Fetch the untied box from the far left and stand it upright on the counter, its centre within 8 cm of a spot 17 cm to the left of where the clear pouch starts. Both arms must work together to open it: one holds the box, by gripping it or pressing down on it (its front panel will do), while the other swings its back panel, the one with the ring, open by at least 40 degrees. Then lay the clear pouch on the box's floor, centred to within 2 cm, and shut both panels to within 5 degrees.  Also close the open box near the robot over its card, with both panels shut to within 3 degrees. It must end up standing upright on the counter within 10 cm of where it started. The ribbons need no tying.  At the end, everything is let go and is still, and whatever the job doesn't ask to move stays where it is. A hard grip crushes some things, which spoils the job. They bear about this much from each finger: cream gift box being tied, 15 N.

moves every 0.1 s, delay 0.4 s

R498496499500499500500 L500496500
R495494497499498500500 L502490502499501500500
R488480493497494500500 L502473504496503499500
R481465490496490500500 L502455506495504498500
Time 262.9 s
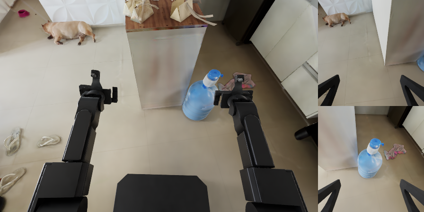C559 R579632348513555583599488492099e578606230 L435631352490554584599515502099e430606235

R476448485496486499500 L497429513497505499500
R472442480495484499500 L495417514496506499500
R470436480496483499500 L494413513495505499500
R469435481496483499500 L495415512495505499500
R469431485497483499500 L498418511494506499500
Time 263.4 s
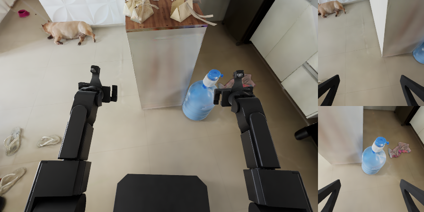C559 R573625345505562578599489503099e580606231 L437626350494566574599512497099e428605238

R469428488498483500500 L496420510493506499500
R469430487498483499500 L496421510494505499500e387389549
R470434484497483499500e570443558 L483427505492507510500
R470437484497483499500e594410567 L490441502492506507500
R483443481498481489500 L501454504495505504500e472419522
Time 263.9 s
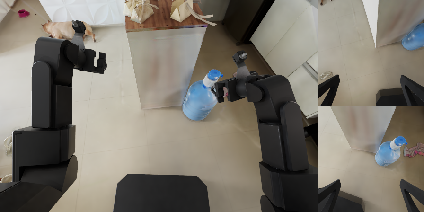C559 R556597333480575562593494537099e593597240 L441587354513581558599494486099e414588261

R479454485498485496500 L504479500495504502500
R477467486498488499500e514449534 L495490501498501504500
R490486491499494498500e509471516 L494498501
R500493498502498497500 L494501501e495489498
R498498498 L495499502e495489498
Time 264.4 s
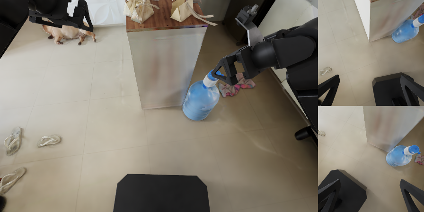C559 R545570326466581548581500558099e617572262 L438561356512588547597498477099e385548277

R497499497 L493498501
R498499497 L495498502
R497499497 L496499501
R498499498 L497499501
R498500498
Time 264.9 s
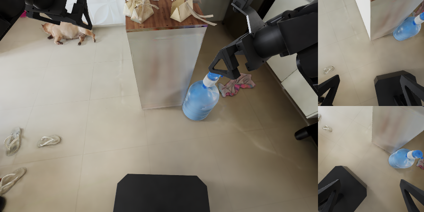C559 R540565324463582544577500564099e620560270 L437560355511589545597500476099e384543278

hold
B505500501
B510501500
B515502500
B519502500
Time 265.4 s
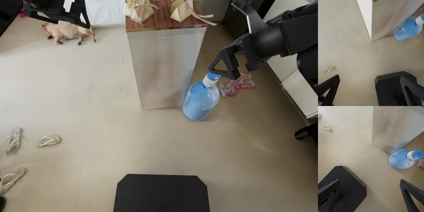C559 R540564324463582544576500564099e620560270 L436560356510589545597500477099e383542278

B520503500
B520503500
B520504499
B520504499
B521504499
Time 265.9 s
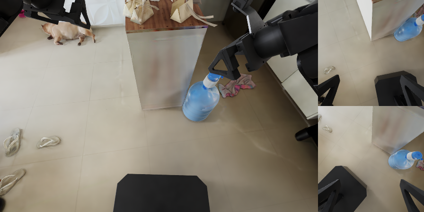C560 R543565323463582544576500564099e623561270 L439561356510589545597500477099e386543278

B521504500
B521504500
B521504499
B521503499
B520503499
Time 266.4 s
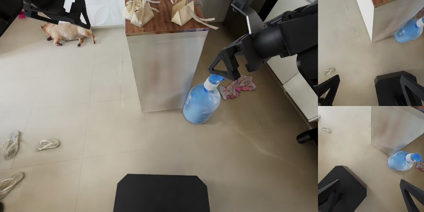C560 R541565321463582544577500564099e621560268 L437560354510589545597500477099e384542276

B520503499
B520504499
B520504499
B521504500
B521504500
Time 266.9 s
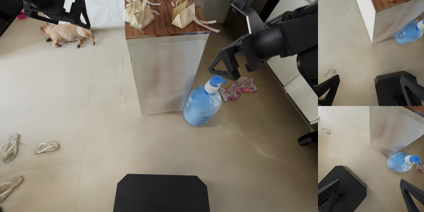C559 R540564323463582544576500565099e620560269 L436559355510589545597500477099e383541278

B521504499
B521504499
B521504499
B521504499
B520504499
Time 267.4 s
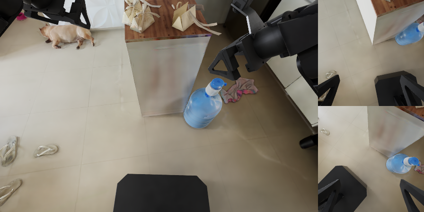C560 R542564324463582544577500564099e622560269 L438559357511589545597500476099e385541280

B520503499
B520503500
B520503500
B521504499
B521504499
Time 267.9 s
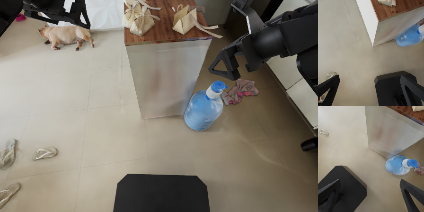C560 R543565323463582544576500564099e624561269 L440561356510589545597500477099e387543278

B521504499
B521504499
B521504499
B520504499
B520504499
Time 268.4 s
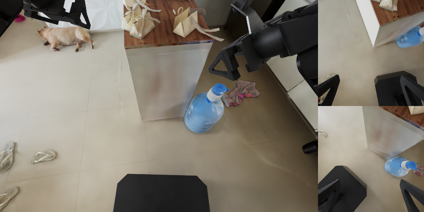C560 R541565320463582544577500564099e621561266 L437560353510589545597500477099e384542275

B520504500
B520504500
B521504499
B521503499
B521503499
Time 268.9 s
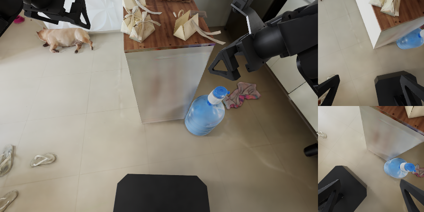C560 R538566324463582544576500565099e619562271 L434561356510589545597500478099e382543278

B521503499
B521504499
B520504499
B520504500
B520504499
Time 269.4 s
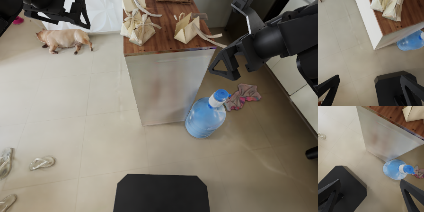C560 R542563320463582544576500566099e623558268 L438558352510589545598500479099e386540273

B521504499
B521504499
B521504499
B521504500
B520504500
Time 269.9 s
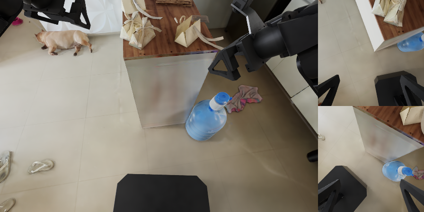C560 R541565323463582544577500564099e622560269 L438560356510589545597500477099e384542278

B520504499
B520503499
B521503499
B521503499
B521504499
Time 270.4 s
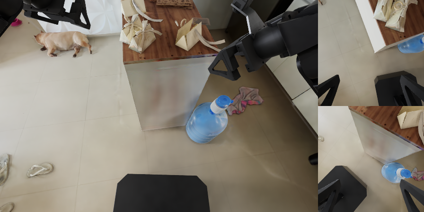C560 R543565323463582544576500565099e623561270 L439561355510589545598500478099e386543277

B521504500
B520504499
B520504499
B520504499
B521504499
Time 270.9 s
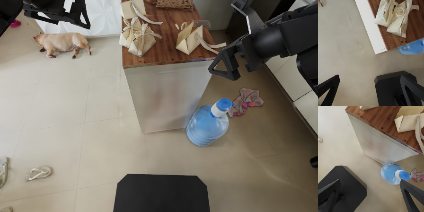C560 R542566322463582544576500565099e622562269 L438562355510589545597500477099e385544277

B521504500
B521504500
B521504499
B520504499
B520503499
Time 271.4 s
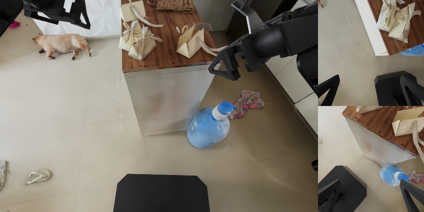C560 R542563323463582544576500565099e623559269 L438559355510589545597500478099e385541276

B520503499
B521503499
B521504500
B521504500
B521504499
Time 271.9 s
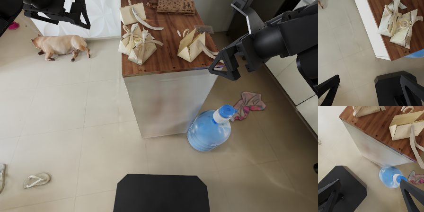C560 R542566323463582544576500565099e623561270 L438561355510589545598500478099e386543276

B520504499
B520504499
B520504499
B520504499
B521504499
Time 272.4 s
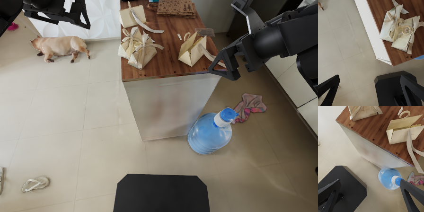C560 R542567316463582544576500564099e622563262 L438562349510589545597500477099e385544271

B521504499
B521504499
B521503500
B521503500
B520503499
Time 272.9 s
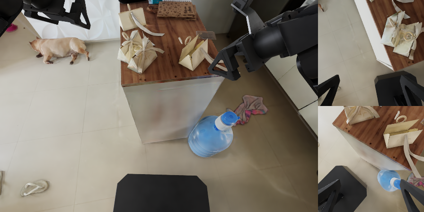C560 R541564323463582544576500565099e622560270 L437560355510589545598500478099e384541276

B520504499
B520504499
B520504499
B521504499
B521504499
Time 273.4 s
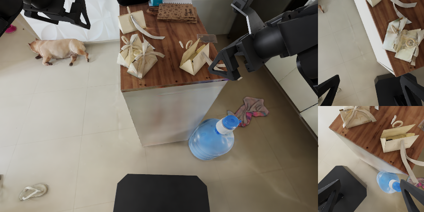C560 R541565320463582544576500565099e622561267 L437560351510589545598500478099e385542273

B521504500
B521504499
B521504499
B521504499
B520504499
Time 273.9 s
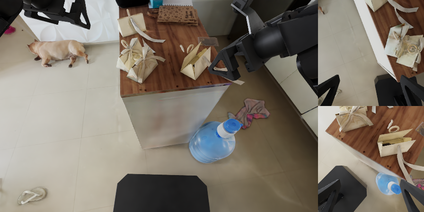C559 R542564323463582544577500564099e622560269 L439559356511589545597500477099e385541278

B520504500
B520503500
B520503499
B521503499
B521504499
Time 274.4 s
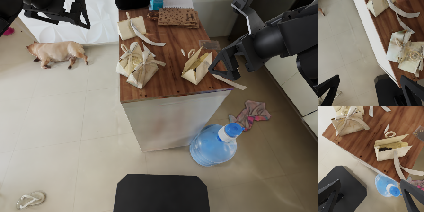C560 R542565323463582544576500565099e622560270 L438560355510589545597500477099e385542278

B521504499
B521504499
B521504500
B520504500
B520504499
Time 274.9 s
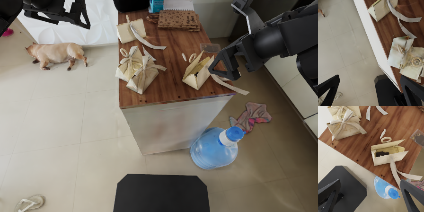C560 R540565323463582544576500565099e620561270 L436560355510589545597500477099e383542277

B520504499
B520504499
B521504499
B521504499
B521504500
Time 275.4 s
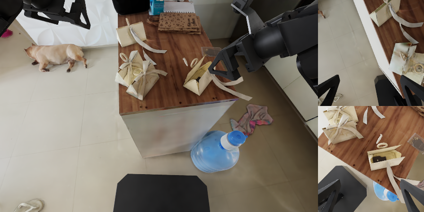C559 R543561323462582543575500566099e624557271 L439556354510589545598500479099e387538275

B521503500
B521503499
B520503499
B520504499
B520504499
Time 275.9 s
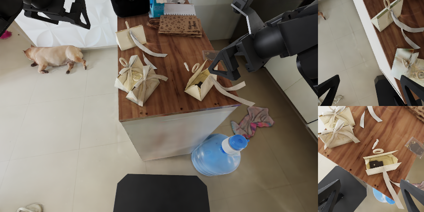C560 R540564323462582543575500566099e621560271 L436560353510589545598500479099e384542275

B520504500
B521504499
B521504499
B521504499
B521504499
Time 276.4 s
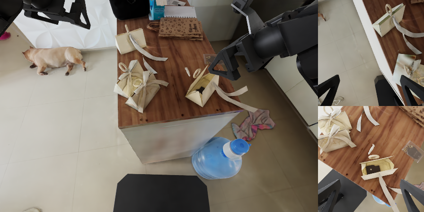C559 R542562323463582544576500565099e622558270 L438558356510589545597500477099e385540278

B521504500
B520504499
B520504499
B520504499
B520504499
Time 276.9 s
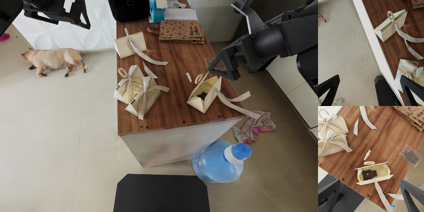C560 R541566321463582544576500564099e621562268 L437561354510589545597500477099e384543276

B521503499
B516503500
B511502500
B506502500
hold
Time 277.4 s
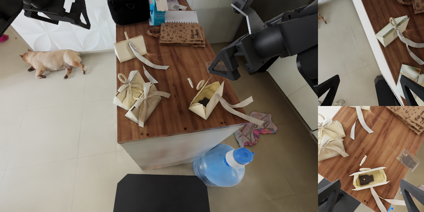C560 R542566320463582544576500565099e623562267 L438561352510589545598500478099e386543274

hold
hold
R500500500500498500500 L502501502501499500500
R501500501500497500500 L504502503502498500500
R502503502500491500500e515478496 L515510511507495500500
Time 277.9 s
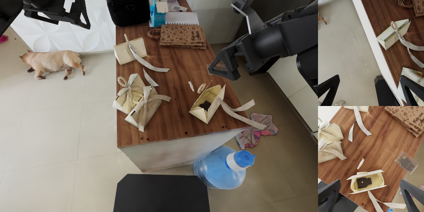C560 R539562319463582544576500565099e620558266 L435558351510589545598500478099e383540273

R505506503500485499500e521469494 L528517517511492500500e515502519
R516508508501480495500 L549530521513491500483e529511531
R512505511501476498500 L555530523516490502483
R512509513500476498494 L564529527517489499476
R513509513500476498494e505472510 L559539526515487500485
R513508514500476498493e501471515 L548541524512488500477
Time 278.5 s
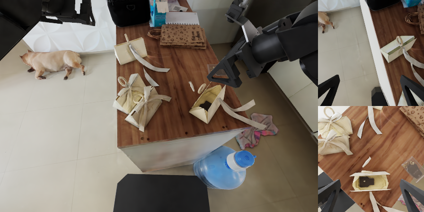C560 R538565317454582534560500580099e624552265 L437562358501581559600503495095e388542277

R516509514501475496500 L539535522510488500485
R511509514500475498494 L523524515506491500485
R506509512499474499500 L516518508502496500493
R502507513500474499494e479477534 L505508502
R504507513500474499500e477472535 L501506500
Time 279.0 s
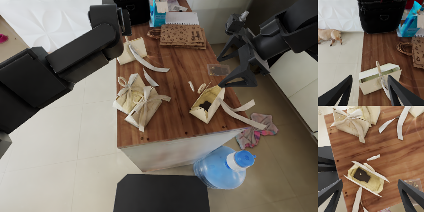C560 R541571317445583507510498599090e626543268 L462572372484556581598500519053e412556291

R507506513501473497495 L504503499
R502507510501479496500 L504502499
R500504510500486499500 L504502499
R505508511502481500500e483437520 L504501503503501501500e505510498
R508523507500472501500e473437523 L504513499e506518492
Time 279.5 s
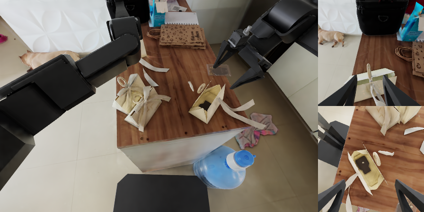C560 R545577318451584478457499591081e619534280 L466578376479553582597500525042e422561294

R511518503497467500492e467435524 L504521494497500498500
R509504506499465500492e462434524 L505507501503501500500e505510495
R512495504500471498500e471450517 L505510500503501500500e505512492
R510495494497482497500e484474508 L505517495
R503498493499494497500 L506505498
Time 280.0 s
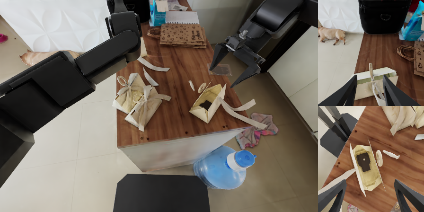C560 R544580319457584468441500580077e612519289 L466575375477555580596500527042e422560294

R498497498 L506499500
R500498500 L506499500
R500498500 L506499500
R499498500 L505499500
R499497500 L502500500
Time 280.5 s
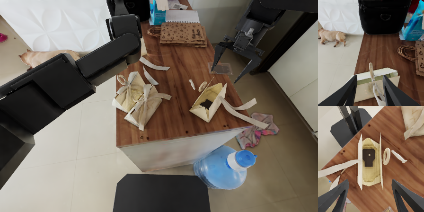C560 R552583322467584458421500562071e609508296 L470580377477553582596501526042e427565295

R499497501
hold
hold
R499502499
hold
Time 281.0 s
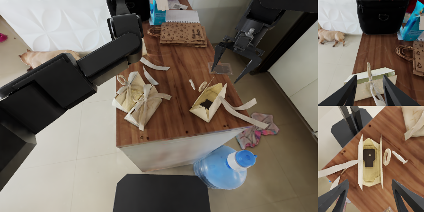C560 R552583322467584458421500561071e609507296 L472580377478553582597500526042e427565295

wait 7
R499505500 L500504502
R498509501 L499506503
R497519501 L498515507
R496530500e490512508 L495526510
R499529500498501500495e491510507 L493532510496498499495
R506522501498501497495 L492529509496498499495
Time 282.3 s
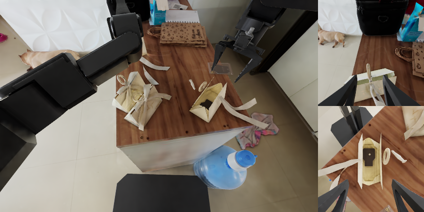C560 R552583322468585459420500561071e608507296 L472579377478552583597500525042e427566295

R506514502499502499492 L492521508498498500492
R506511500499501499493 L493518506498499500495
R506509500500501499492 L496517504497499500492
R506507500499502499493 L496514502497499500494
R505507498499502500492e499498500 L498510501498499499492
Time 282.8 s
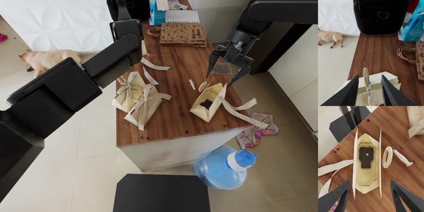C560 R549591322468585458419499559065e605510298 L471586382479551583597500525035e430570294

R506507498499502500493e499498500 L498508500499499499492
R510506500499501498492 L498509499498499500492
R506500504501501499493 L499511498498499500492
R506501503501501499492 L499509499498500500493
R506501503501501499494 L500509499498500500495
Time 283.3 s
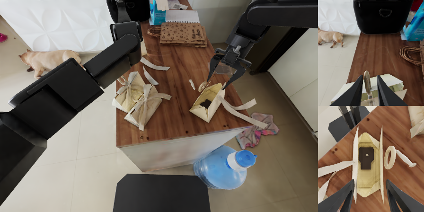C560 R549594321467584457420499559051e605510298 L470588385479552583597500525021e431571294

R507502503501501499492 L499504500500500500495
R507502502501501499493 L499503500499500500495
R507503502500502499493 L500504499499500500495
R505504501 L499503500500500500495
R505507502 L499503500500500500495
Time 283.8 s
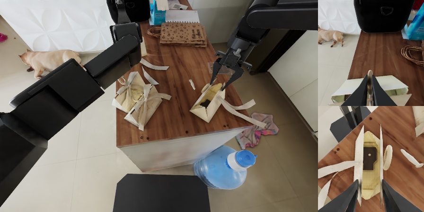C560 R550595321468584457419500559035e605510298 L469590384478552582597500526006e431571293

R506510502 L500503499499500500506
R506511501 L499503499
R507513501 L499502500
R507511501 L499502500
R506509501 L499502500
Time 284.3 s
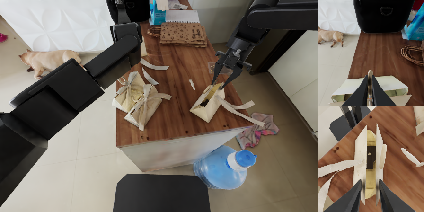C560 R550595321468585457419499559028e605510298 L469590385478552582597500526006e431571293

R506507501 L499502500
R505506501 L499502500
R505506501 L499502500
R505506501 L499502500
R505506500 L499502500
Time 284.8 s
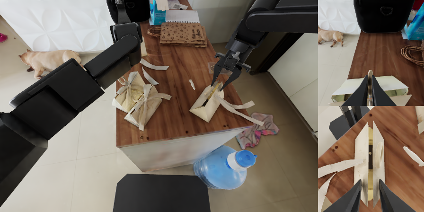C560 R551597321468585457419499559028e605511299 L469590385478552582597500526006e431571293

R504504500 L499502500
R502502501 L499502500
R501502501 L499502500
L499502500
L499502500
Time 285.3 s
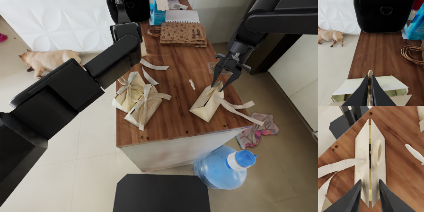C560 R551598321468585457420500560028e605512299 L470590384479553582597500526006e431571293

L499502500
R500502500
R500503500
R500504500
R500506500 L499502500
R501506500
R501505499 L499502500
R501505499 L499502500
R501505499 L499502500
R501505499
R500505499
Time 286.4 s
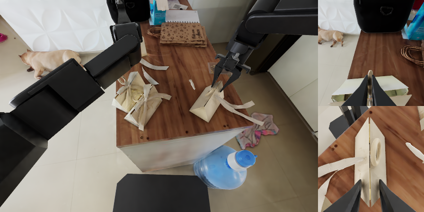C560 R552598322468585457420500560028e605512299 L469590384479553582597500526006e431571293

R500505499 L499502500
R501505499 L499502500
R501503500 L502501499
R500501500 L505501499500501500500
R501491502 L517500496501504500500
R502480503 L529499492501507500500
R501468510501503503505 L545499488501512500500
R499458517503506506505 L558499483501515500500
R500463522502514511500 L561499480501516499500
R499471527502520516500 L559499478501516499500
R500479530501523517495 L554499476501515499500
R499486527499524518495e523516486 L554499475501515499500
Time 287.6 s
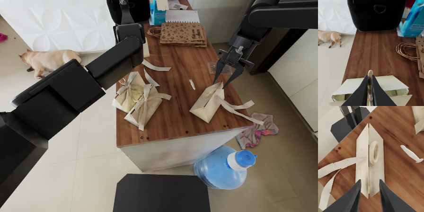C560 R552592322466583456421500562031e606510298 L475590383483553583598501520006e432571294

R494495526499524518492 L553499472502515499500e514514495
R492498526500524518492 L553499470502515499500e515514495
R488503524499524519492 L550499467501512498500
R488506521498523518492 L548498466500509499500
R486507519499521516492 L545499466501507499500
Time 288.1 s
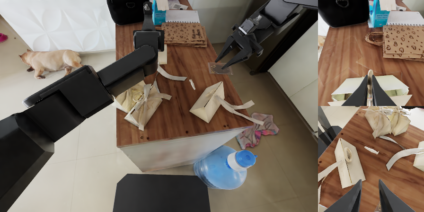C560 R549581333433569474450483585026e615512292 L496590375500553584600501500006e437573294

R484506518499520515494 L543499467501506499500
R479506511499513512495 L531499474501505499500
R474507503500506508495 L524499481501505499500e511509496
R473503501500502505495 L514499488501503499500e506508496
R470499497500498503500 L512500491500503498500
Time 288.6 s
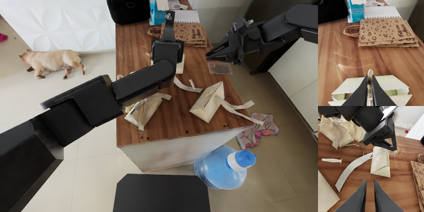C560 R542585346411545508496475597011e620525288 L513590363508554584599501490006e444576293

R477494497501497503500 L509498493500503498500
R487493498501498503500e498507501 L509498493500503498500
R493493499e501507499 L508499493500502498500
R494494499 L508499493500502498500
R495494499 L508498493500502498500
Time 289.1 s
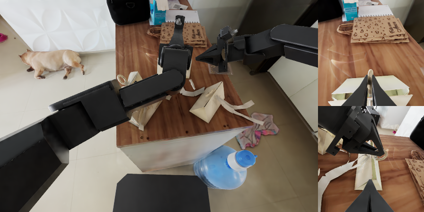C560 R534590349409539517508476597000e618533288 L518590359510553584599501488006e448578293

R495494500 L507499494
R495494500 L507499495
R496497499 L506499497
R496498499 L503499498
R498499500
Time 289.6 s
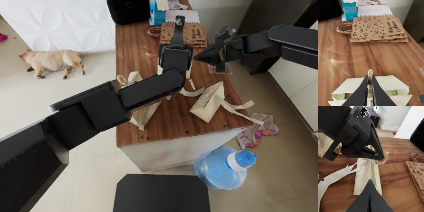C560 R534589349409537518509476597000e618534288 L518590358510553584599501488006e448578292

hold
hold
hold
hold
hold
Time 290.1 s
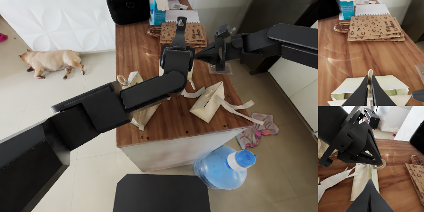C560 R533588349408536517508475597000e618534288 L520590357512553584599499486006e448579292

R499504499
R498509498
R498511496500499500500
R498514497
R500516500
R503517504
R505515504
R505513502
R504513499
R504514498
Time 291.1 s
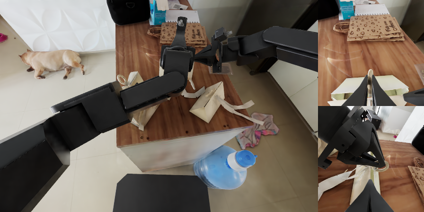C560 R530590349408535516506474596000e617536289 L520590356512553584599499486006e448579292

R504515497
R504516497
R504516497
R504517496497500498500
R504517496497500498500
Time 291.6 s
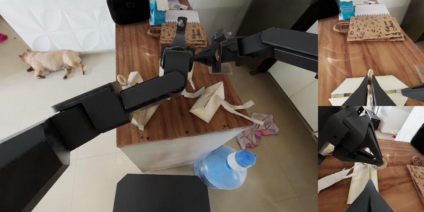C560 R531591350408535517507473596000e616536290 L520590356512553584599499486006e448579292

R504516496
R504517496
R504518496
R504518496498501498500
R504519496498501498500
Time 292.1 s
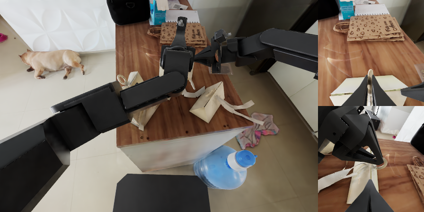C560 R531591350408534517507473596000e616537290 L520590356512553584599499486006e448579292

R504519494497500498500
R504520494497500498500
R504520495497501498500
R504520495497501497500 L500501502498500500490
R504520495497501497500 L501501504496500500495
R504520495497501497500 L500500510488500501495
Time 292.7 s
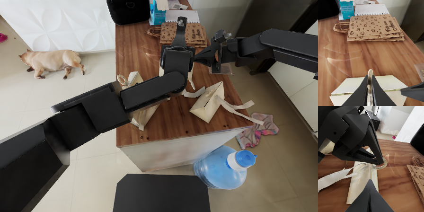C560 R531591350407534517507473596000e616537290 L520590356512553584599499486006e448579292

R504519494497501498500 L501501515481500501495
R504519494497501498500 L501500520479500501495
R504520494496500497500 L501501521478499501495
R505519494496500497500 L501505521477498502495
R505519496497501497500 L501507521477497502495
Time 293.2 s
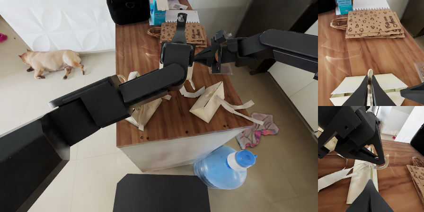C560 R531591350407534517507473596000e616537290 L520590358513566574599498484006e449573296

R505519496497501497500 L501509521477497502495
R505519496497501497500 L501511521477497502495
R505518496497501497500 L500513519476497502495e526461516
R505518495497501497500 L499515518476497502495e531457515
R505518495497501498500 L497515515481498505495
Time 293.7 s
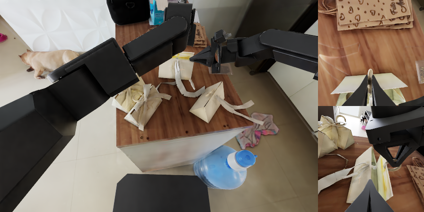C560 R531591350407533517507473596000e616537290 L521590366511588545599495484006e454560304

R505518495497501498500 L497514511484496503495
R505518495497501497500 L495512506491496502495
R505518495497500497500 L494511502496496501495
R505518494497500498500 L495510500498497500495
R505518495497501497500 L495509500498497501495e503499500
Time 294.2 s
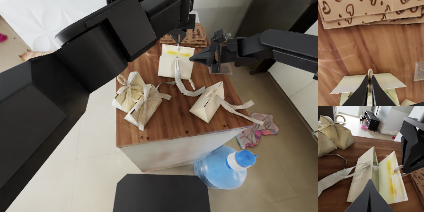C560 R531591350407534517508472596000e616537290 L522593373509599510599492485006e466544310

R505519495497501497500 L495510500498497501495e503499500
R505518495497500498500 L496508500
R505517495497500498500 L496508499
R505518495497501497500 L497508499
R505518495497501497500 L498507499
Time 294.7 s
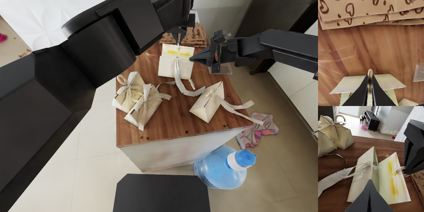C560 R531591350407534517508473596000e615537290 L522594374508599506599492487006e471540311

R505517495497500498500 L498507499
R505517495497500498500 L498506499
R505517495497501497500 L499506498
R505517496498501497500 L499506498
R505515495498500497500 L499505499
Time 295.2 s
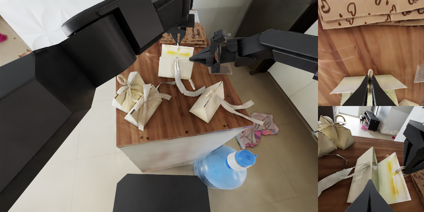C560 R531591350407534517508473596000e615537290 L522594374508600505599493488006e471539311

R505514494497500497500 L499505499
R506507495498500497500 L499505499
R505500494498500498500 L500505498
R506494495498500497500 L500504498499500500514e500493502
R506489495498500496500 L500504499e500491502
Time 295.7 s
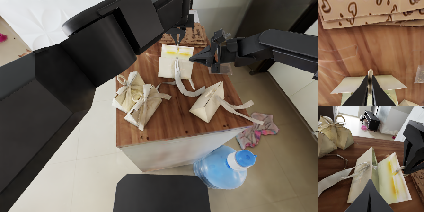C560 R530591350407534517508473596000e615537290 L522594374508600505599493489006e471539311

R508487501498502491506 L495499501501501503520
R510484507497503486506 L497492504501500500511
R508483508497503484509 L499479503501501498515
R507486507496503483509 L496466504501501499510
R501491505495502483511 L476458509503501498510e468471507
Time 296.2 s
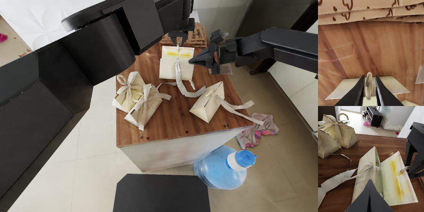C560 R530592348410541515506478597000e616535290 L522597373507600504599493489020e472538311

R496494508495501482508 L457459512504501498506e452470506
R489495510495501482507 L429470509507501503500
R489495515496503482500e472485518 L425479500507500501500
R492496516496503482506e470487517 L431484480513502501500
R491497517495504482500 L440488465519502501500
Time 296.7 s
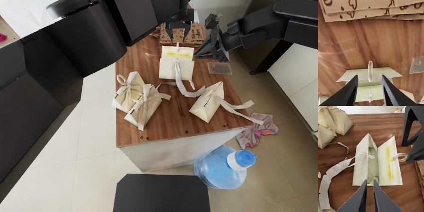C560 R534588350429569514507488599012e614525293 L518587373510600501599491489040e465533312

R492496519496504481505 L447490452522505501500e408501464
R491495519497503481500 L441487445525506501500e405499453
R495496517497504484506 L437487446522505502500
R497497516498504488505 L441491448519504502500
R501496512500503494500 L470498461510504500500
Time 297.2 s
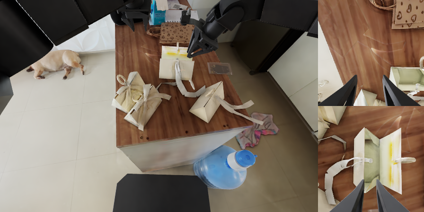C560 R529589354456590505508499600020e599518302 L484579373505598521600496494041e429531307

R503495510501502498500 L500498478501505499500
R504495506 L515494494500505498500e502493503
R504495507 L514494496501504498500
R503495505 L511495496501503499500
R503495505 L510500494499503500500
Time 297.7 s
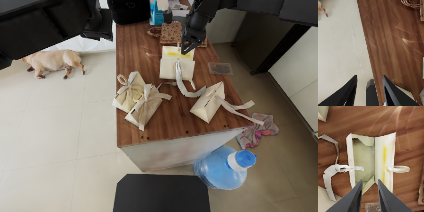C560 R525589358476597500511503599025e585514308 L458577357502589546600501494041e399533290

R502495503 L508500496
R502498503 L505499498
R501501501 L502500499
R501501501 L500502499
hold
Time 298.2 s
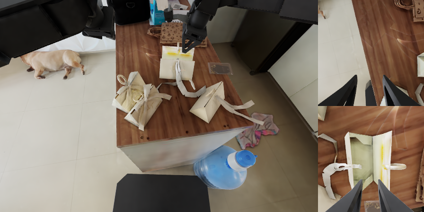C560 R526588359477597500512502599025e584513308 L461575357504588547600500491041e400532291

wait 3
R500505500501499501500
R499508500502498502500
R501521499502498501500
R499533497501498501500
R499540494
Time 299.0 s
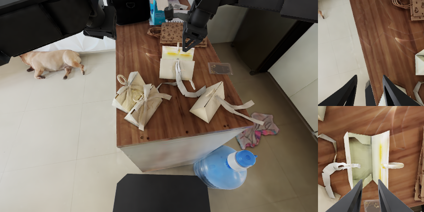C560 R526588360476597501512502599025e584513308 L462575356505589546600500490041e400531291

R500540495
R498525494
R497513492
R497505488499499500517
R497502483498498500517
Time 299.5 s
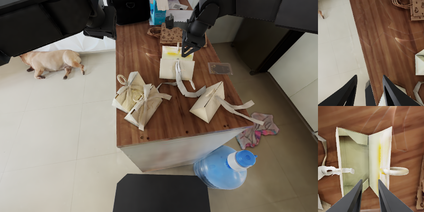C560 R526596361474596505510498599025e584517308 L462575356505589546600500490041e400531291

R498501481498498500528
R502501484499499501520e517506495
R502503484499499501529e516507495
R498505485499499502520
R498510483499498501529
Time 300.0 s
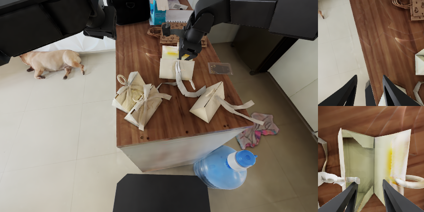C560 R524599358475597504509499600045e584519308 L462575356505589546600500490041e400531291

R499512485499499501520
R501510488498499501513
R501508492498499500505
R501501495499500500491
R500495495499500501490
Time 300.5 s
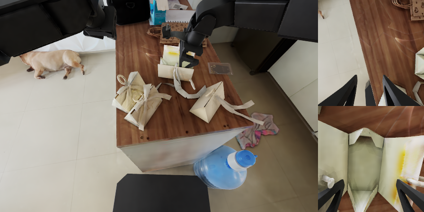C560 R524599353475597504509498600091e588519307 L462575356505589546600500490041e400531291

R500477495499499501487
R502461497500500501493
R516457505502499501500
R531467506502498500500e526488489
R551487508500500498500e532500486
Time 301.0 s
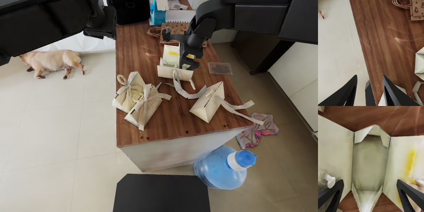C560 R525599351476597502509500600086e590519306 L462575356505589546600500490041e400531291

R559496509500500499500
R564506513501501497500
R562511512500502497500
R557522511500502498500
R555532509500502498500
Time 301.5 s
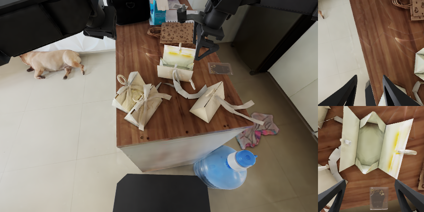C560 R538584352478597501504500600081e598512302 L462575356505589546600500490041e400531291

R542532503498503500500
R531525502498503500500e509523496
R515512502
R504506501499503502500
R502505498
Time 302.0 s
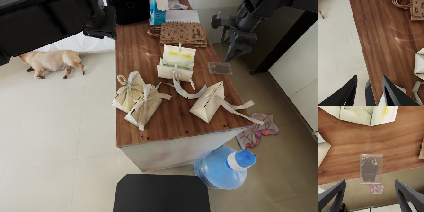C560 R565591356483598502502498600081e607515298 L462575356505589546600500490041e400531291

R502506498
R502506498
R502506498
R502505498
R503504498
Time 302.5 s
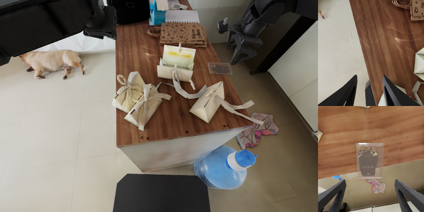C560 R570594357483599502503499600081e608519297 L462575356505589546600500490041e400531291

R502502499
R502502500
R500502500
hold
hold
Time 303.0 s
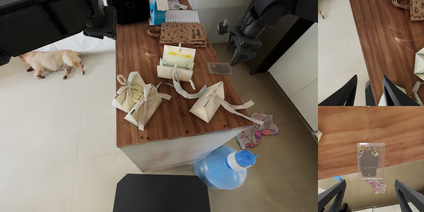C560 R571595357483599501504500600081e608519297 L462575356505589546600500490041e400531291

hold
hold
hold
R499501500
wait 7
R498506500
R496511500
R493524499
R489534500
R487532499
R489525499
R495514502
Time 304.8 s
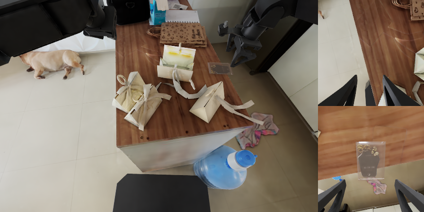C560 R571597357483598501505499600081e608521297 L462575356505589546600500490041e400531291

R497510502
R497506501
R495503500
R496503500
R495503500
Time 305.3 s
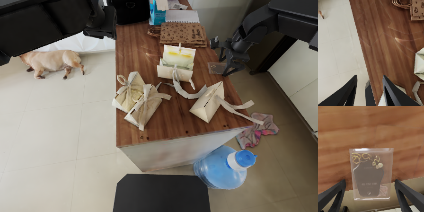C560 R569609357483598501505500600081e605527299 L462575356505589546600500490041e400531291

R496503500
R496502500500498500478
R496501500500498500478
R497499500500500500481
R498496499500500500492
R493481498500501500493
R488467497500501500494
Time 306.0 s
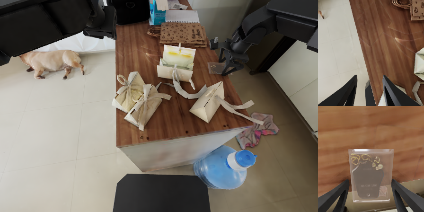C560 R568609357482598501503500600064e605528299 L462575356505589546600500490041e400531291

R480451497502500500505
R479441498503503500500e511472495
R470455494502504499500e505481497
R457473491502504501500
R446486487501502501500
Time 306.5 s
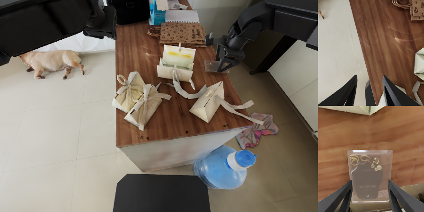C560 R561603356482598499507502600057e604526299 L462575356505589546600500490041e400531291

R436489486501501501500
R435492487501500501500
R440494487501500501500
R458496490
R469498491501497501500
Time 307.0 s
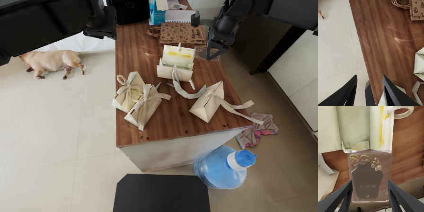C560 R545590355484599503522501597056e603520300 L462575356505589546600500490041e400531291

R485499495
R494499497
R499499497
R499499498
R499499497
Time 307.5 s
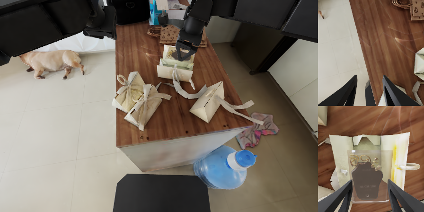C560 R523588352484599505525499597056e592521305 L462575356505589546600500490041e400531291

R499499498
R499499498
hold
hold
hold
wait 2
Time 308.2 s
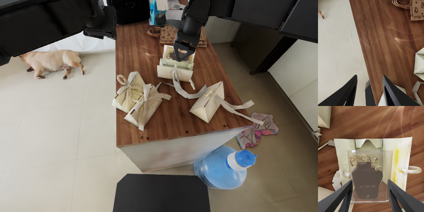C560 R521588351483598505524499597056e591521306 L462575356505589546600500490041e400531291

R500503503
R499506505
R499516509500499500500
R498527512
R498537504
R500541496498501498500
R503539491498500498500
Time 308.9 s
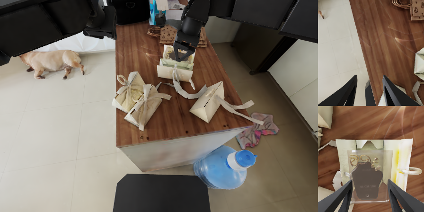C560 R521588352482598505522499598056e591521306 L462575356505589546600500490041e400531291

R501535491
R501528493
R501524494
R500517497
R501512498
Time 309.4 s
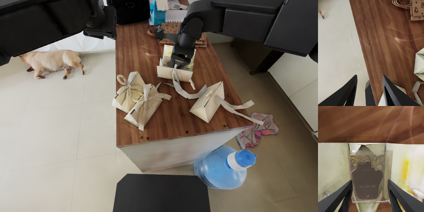C560 R520601352481598505521499598056e588528307 L462575356505589546600500490041e400531291

R502509499499501498514
R502508499499501498507
R502500499
R501492499
R500472500
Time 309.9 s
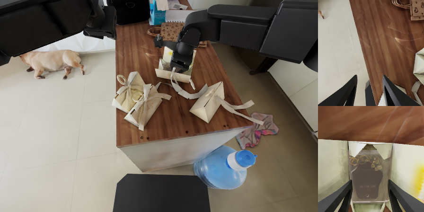C560 R519606351481598505521499598060e587531306 L462575356505589546600500490041e400531291

R500454501
R498447505503499501500
R502452507503500501500
R505476503
R504491502
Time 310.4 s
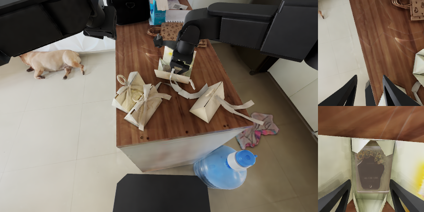C560 R519602349484599502521502598064e587529307 L462575356505589546600500490041e400531291

R504497501
R504497502
R504497502
R504497502
R503497502
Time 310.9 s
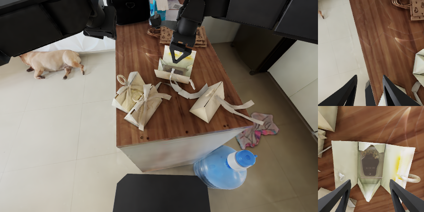C560 R518588350483599504520500598064e589521306 L462575356505589546600500490041e400531291

R502498502
R500498501
hold
hold
hold
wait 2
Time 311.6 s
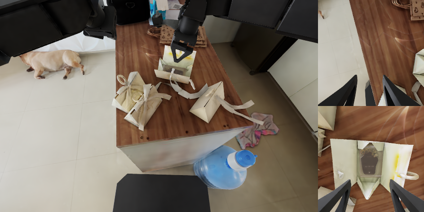C560 R519587350483599504521500598064e590521306 L462575356505589546600500490041e400531291

R501501493503501500500
R502501484507502499500
R504502464513501497494
R502503447518501496494
R498513442513497496490
R497525448507495496493
R500538473502497497488
R503544488497498499492e495517502
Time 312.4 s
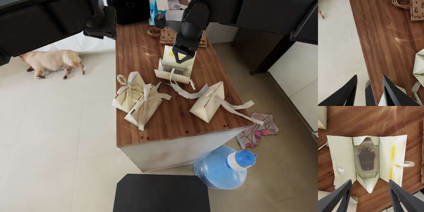C560 R522585346488597523531482593059e596521304 L462575356505589546600500490041e400531291

R505531501498500499482e495509502
R507519505499501497486
R503510506497501499475
R503509506495500499483
R504507511486501503482
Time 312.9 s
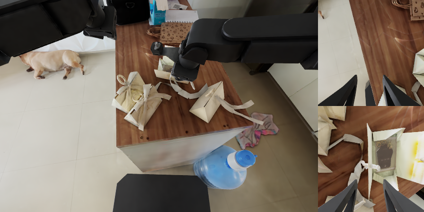C560 R521593333489594534527470592039e600525302 L462575356505589546600500490041e400531291

R504504516478502506491
R507501528478504506500
R508506529477504505500
R505507528479504504500
R501508525481504504500
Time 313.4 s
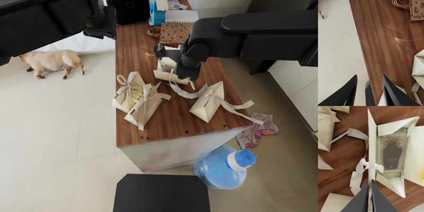C560 R522596333486598516525488596003e599524302 L462575356505589546600500490041e400531291

R500511517486504503499
R501516512491504501499
R499514503501501498514e491498503
R496511503511501496512e498489501
R499505497517497492529
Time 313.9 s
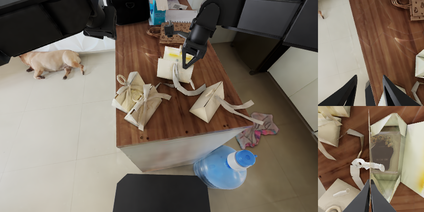C560 R526593342475595479526527593001e594524304 L462575356505589546600500490041e400531291

R498497498521496493521
R503498497521497493532
R502500496520497493523
R500500497517496494533
R500499499514496495523
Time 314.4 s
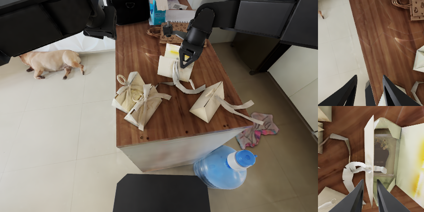C560 R526595348480598500531507595031e593521305 L462575356505589546600500490041e400531291

R502498504512498496537e504503499
R504499504509499496527e503505499
R501503500504500498515
R499505497
R499507497
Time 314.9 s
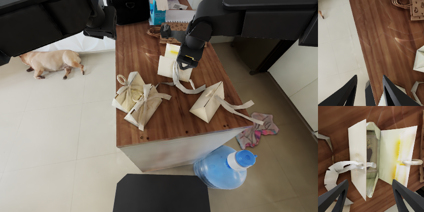C560 R527592350490595529528475593079e597518303 L462575356505589546600500490041e400531291

R499507498
R499507498
R499507498
R499507497
R499506497
R499505498
R499503499
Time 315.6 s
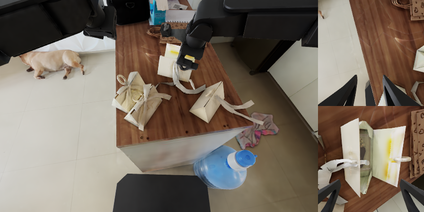C560 R528590352492593535528468591098e597518303 L462575356505589546600500490041e400531291

R499502499
R500502499
R500502500
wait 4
R501502503
R502502506499500501500
R505503514497502501500
R509504522496504501500
R508503525495505502500
R504503523494504502500
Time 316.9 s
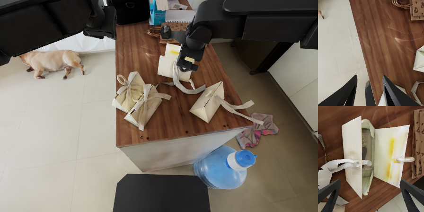C560 R528592351492594534527469591098e597518303 L462575356505589546600500490041e400531291

R501505519489503504500
R500507514484503506500
R502507513488504505500
R503506511492504503500
R499502502495502502496
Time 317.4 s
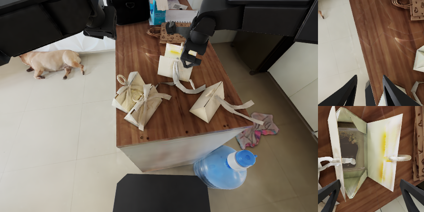C560 R531594357490597523529481594098e595519304 L462575356505589546600500490041e400531291

R495499498
R492498492500500501479
R491498487500499501482e508506497
R492499485500499501474e509507497
R494499486500499502483
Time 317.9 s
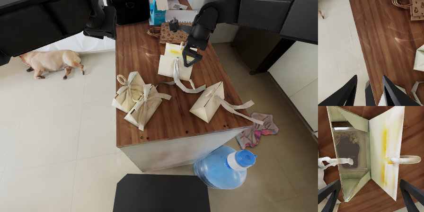C560 R532597359485599506532499595096e591521306 L462575356505589546600500490041e400531291

R499499487500500501474
R499498489500500501484
R499501491500499501479
R500504495500500501488
R501508498500500500494
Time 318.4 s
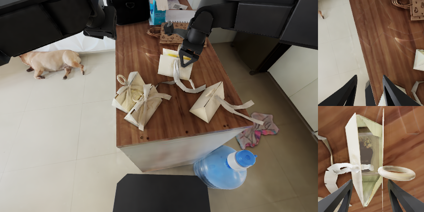C560 R528597354484599506532499595053e592523305 L462575356505589546600500490041e400531291

R502509500
R502507501
R502506500
R502496500
R502487500
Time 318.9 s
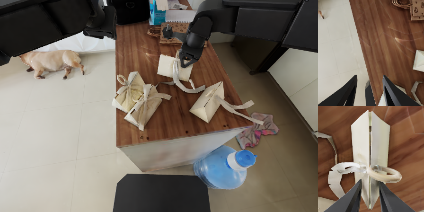C560 R527598351484598506531499595028e594523305 L462575356505589546600500490041e400531291

R504464500500501500510
R505444501501501501510
R510434505504500502528e520468490
R514441504504500502523
R510469500502501502512
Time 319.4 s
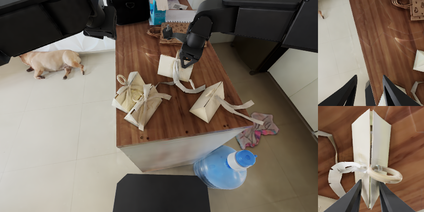C560 R528597348486599502531502595032e595521304 L462575356505589546600500490041e400531291

R504487501
R499494501
R500494502
R500494502
R500494502
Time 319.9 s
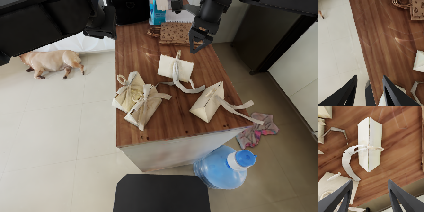C560 R532578349485599505532500595058e601513301 L462575356505589546600500490041e400531291

R500494502
R501495502
R501497502
hold
hold
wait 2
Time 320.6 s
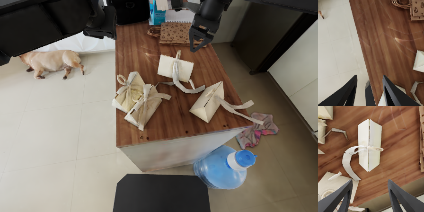C560 R532576349484599506532499595058e601512301 L462575356505589546600500490041e400531291

hold
hold
hold
hold
hold
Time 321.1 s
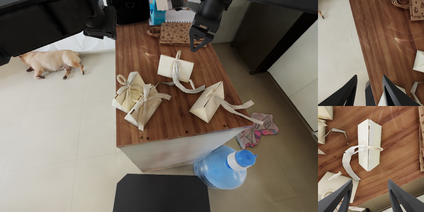C560 R532576349484598506532499595058e601512301 L462575356505589546600500490041e400531291

hold
hold
hold
hold
hold
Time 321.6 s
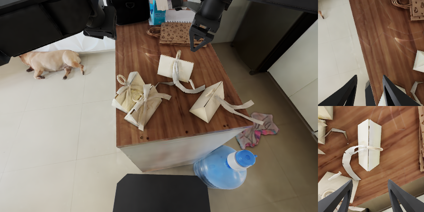C560 R532576349484598506532499595058e601512301 L462575356505589546600500490041e400531291

done
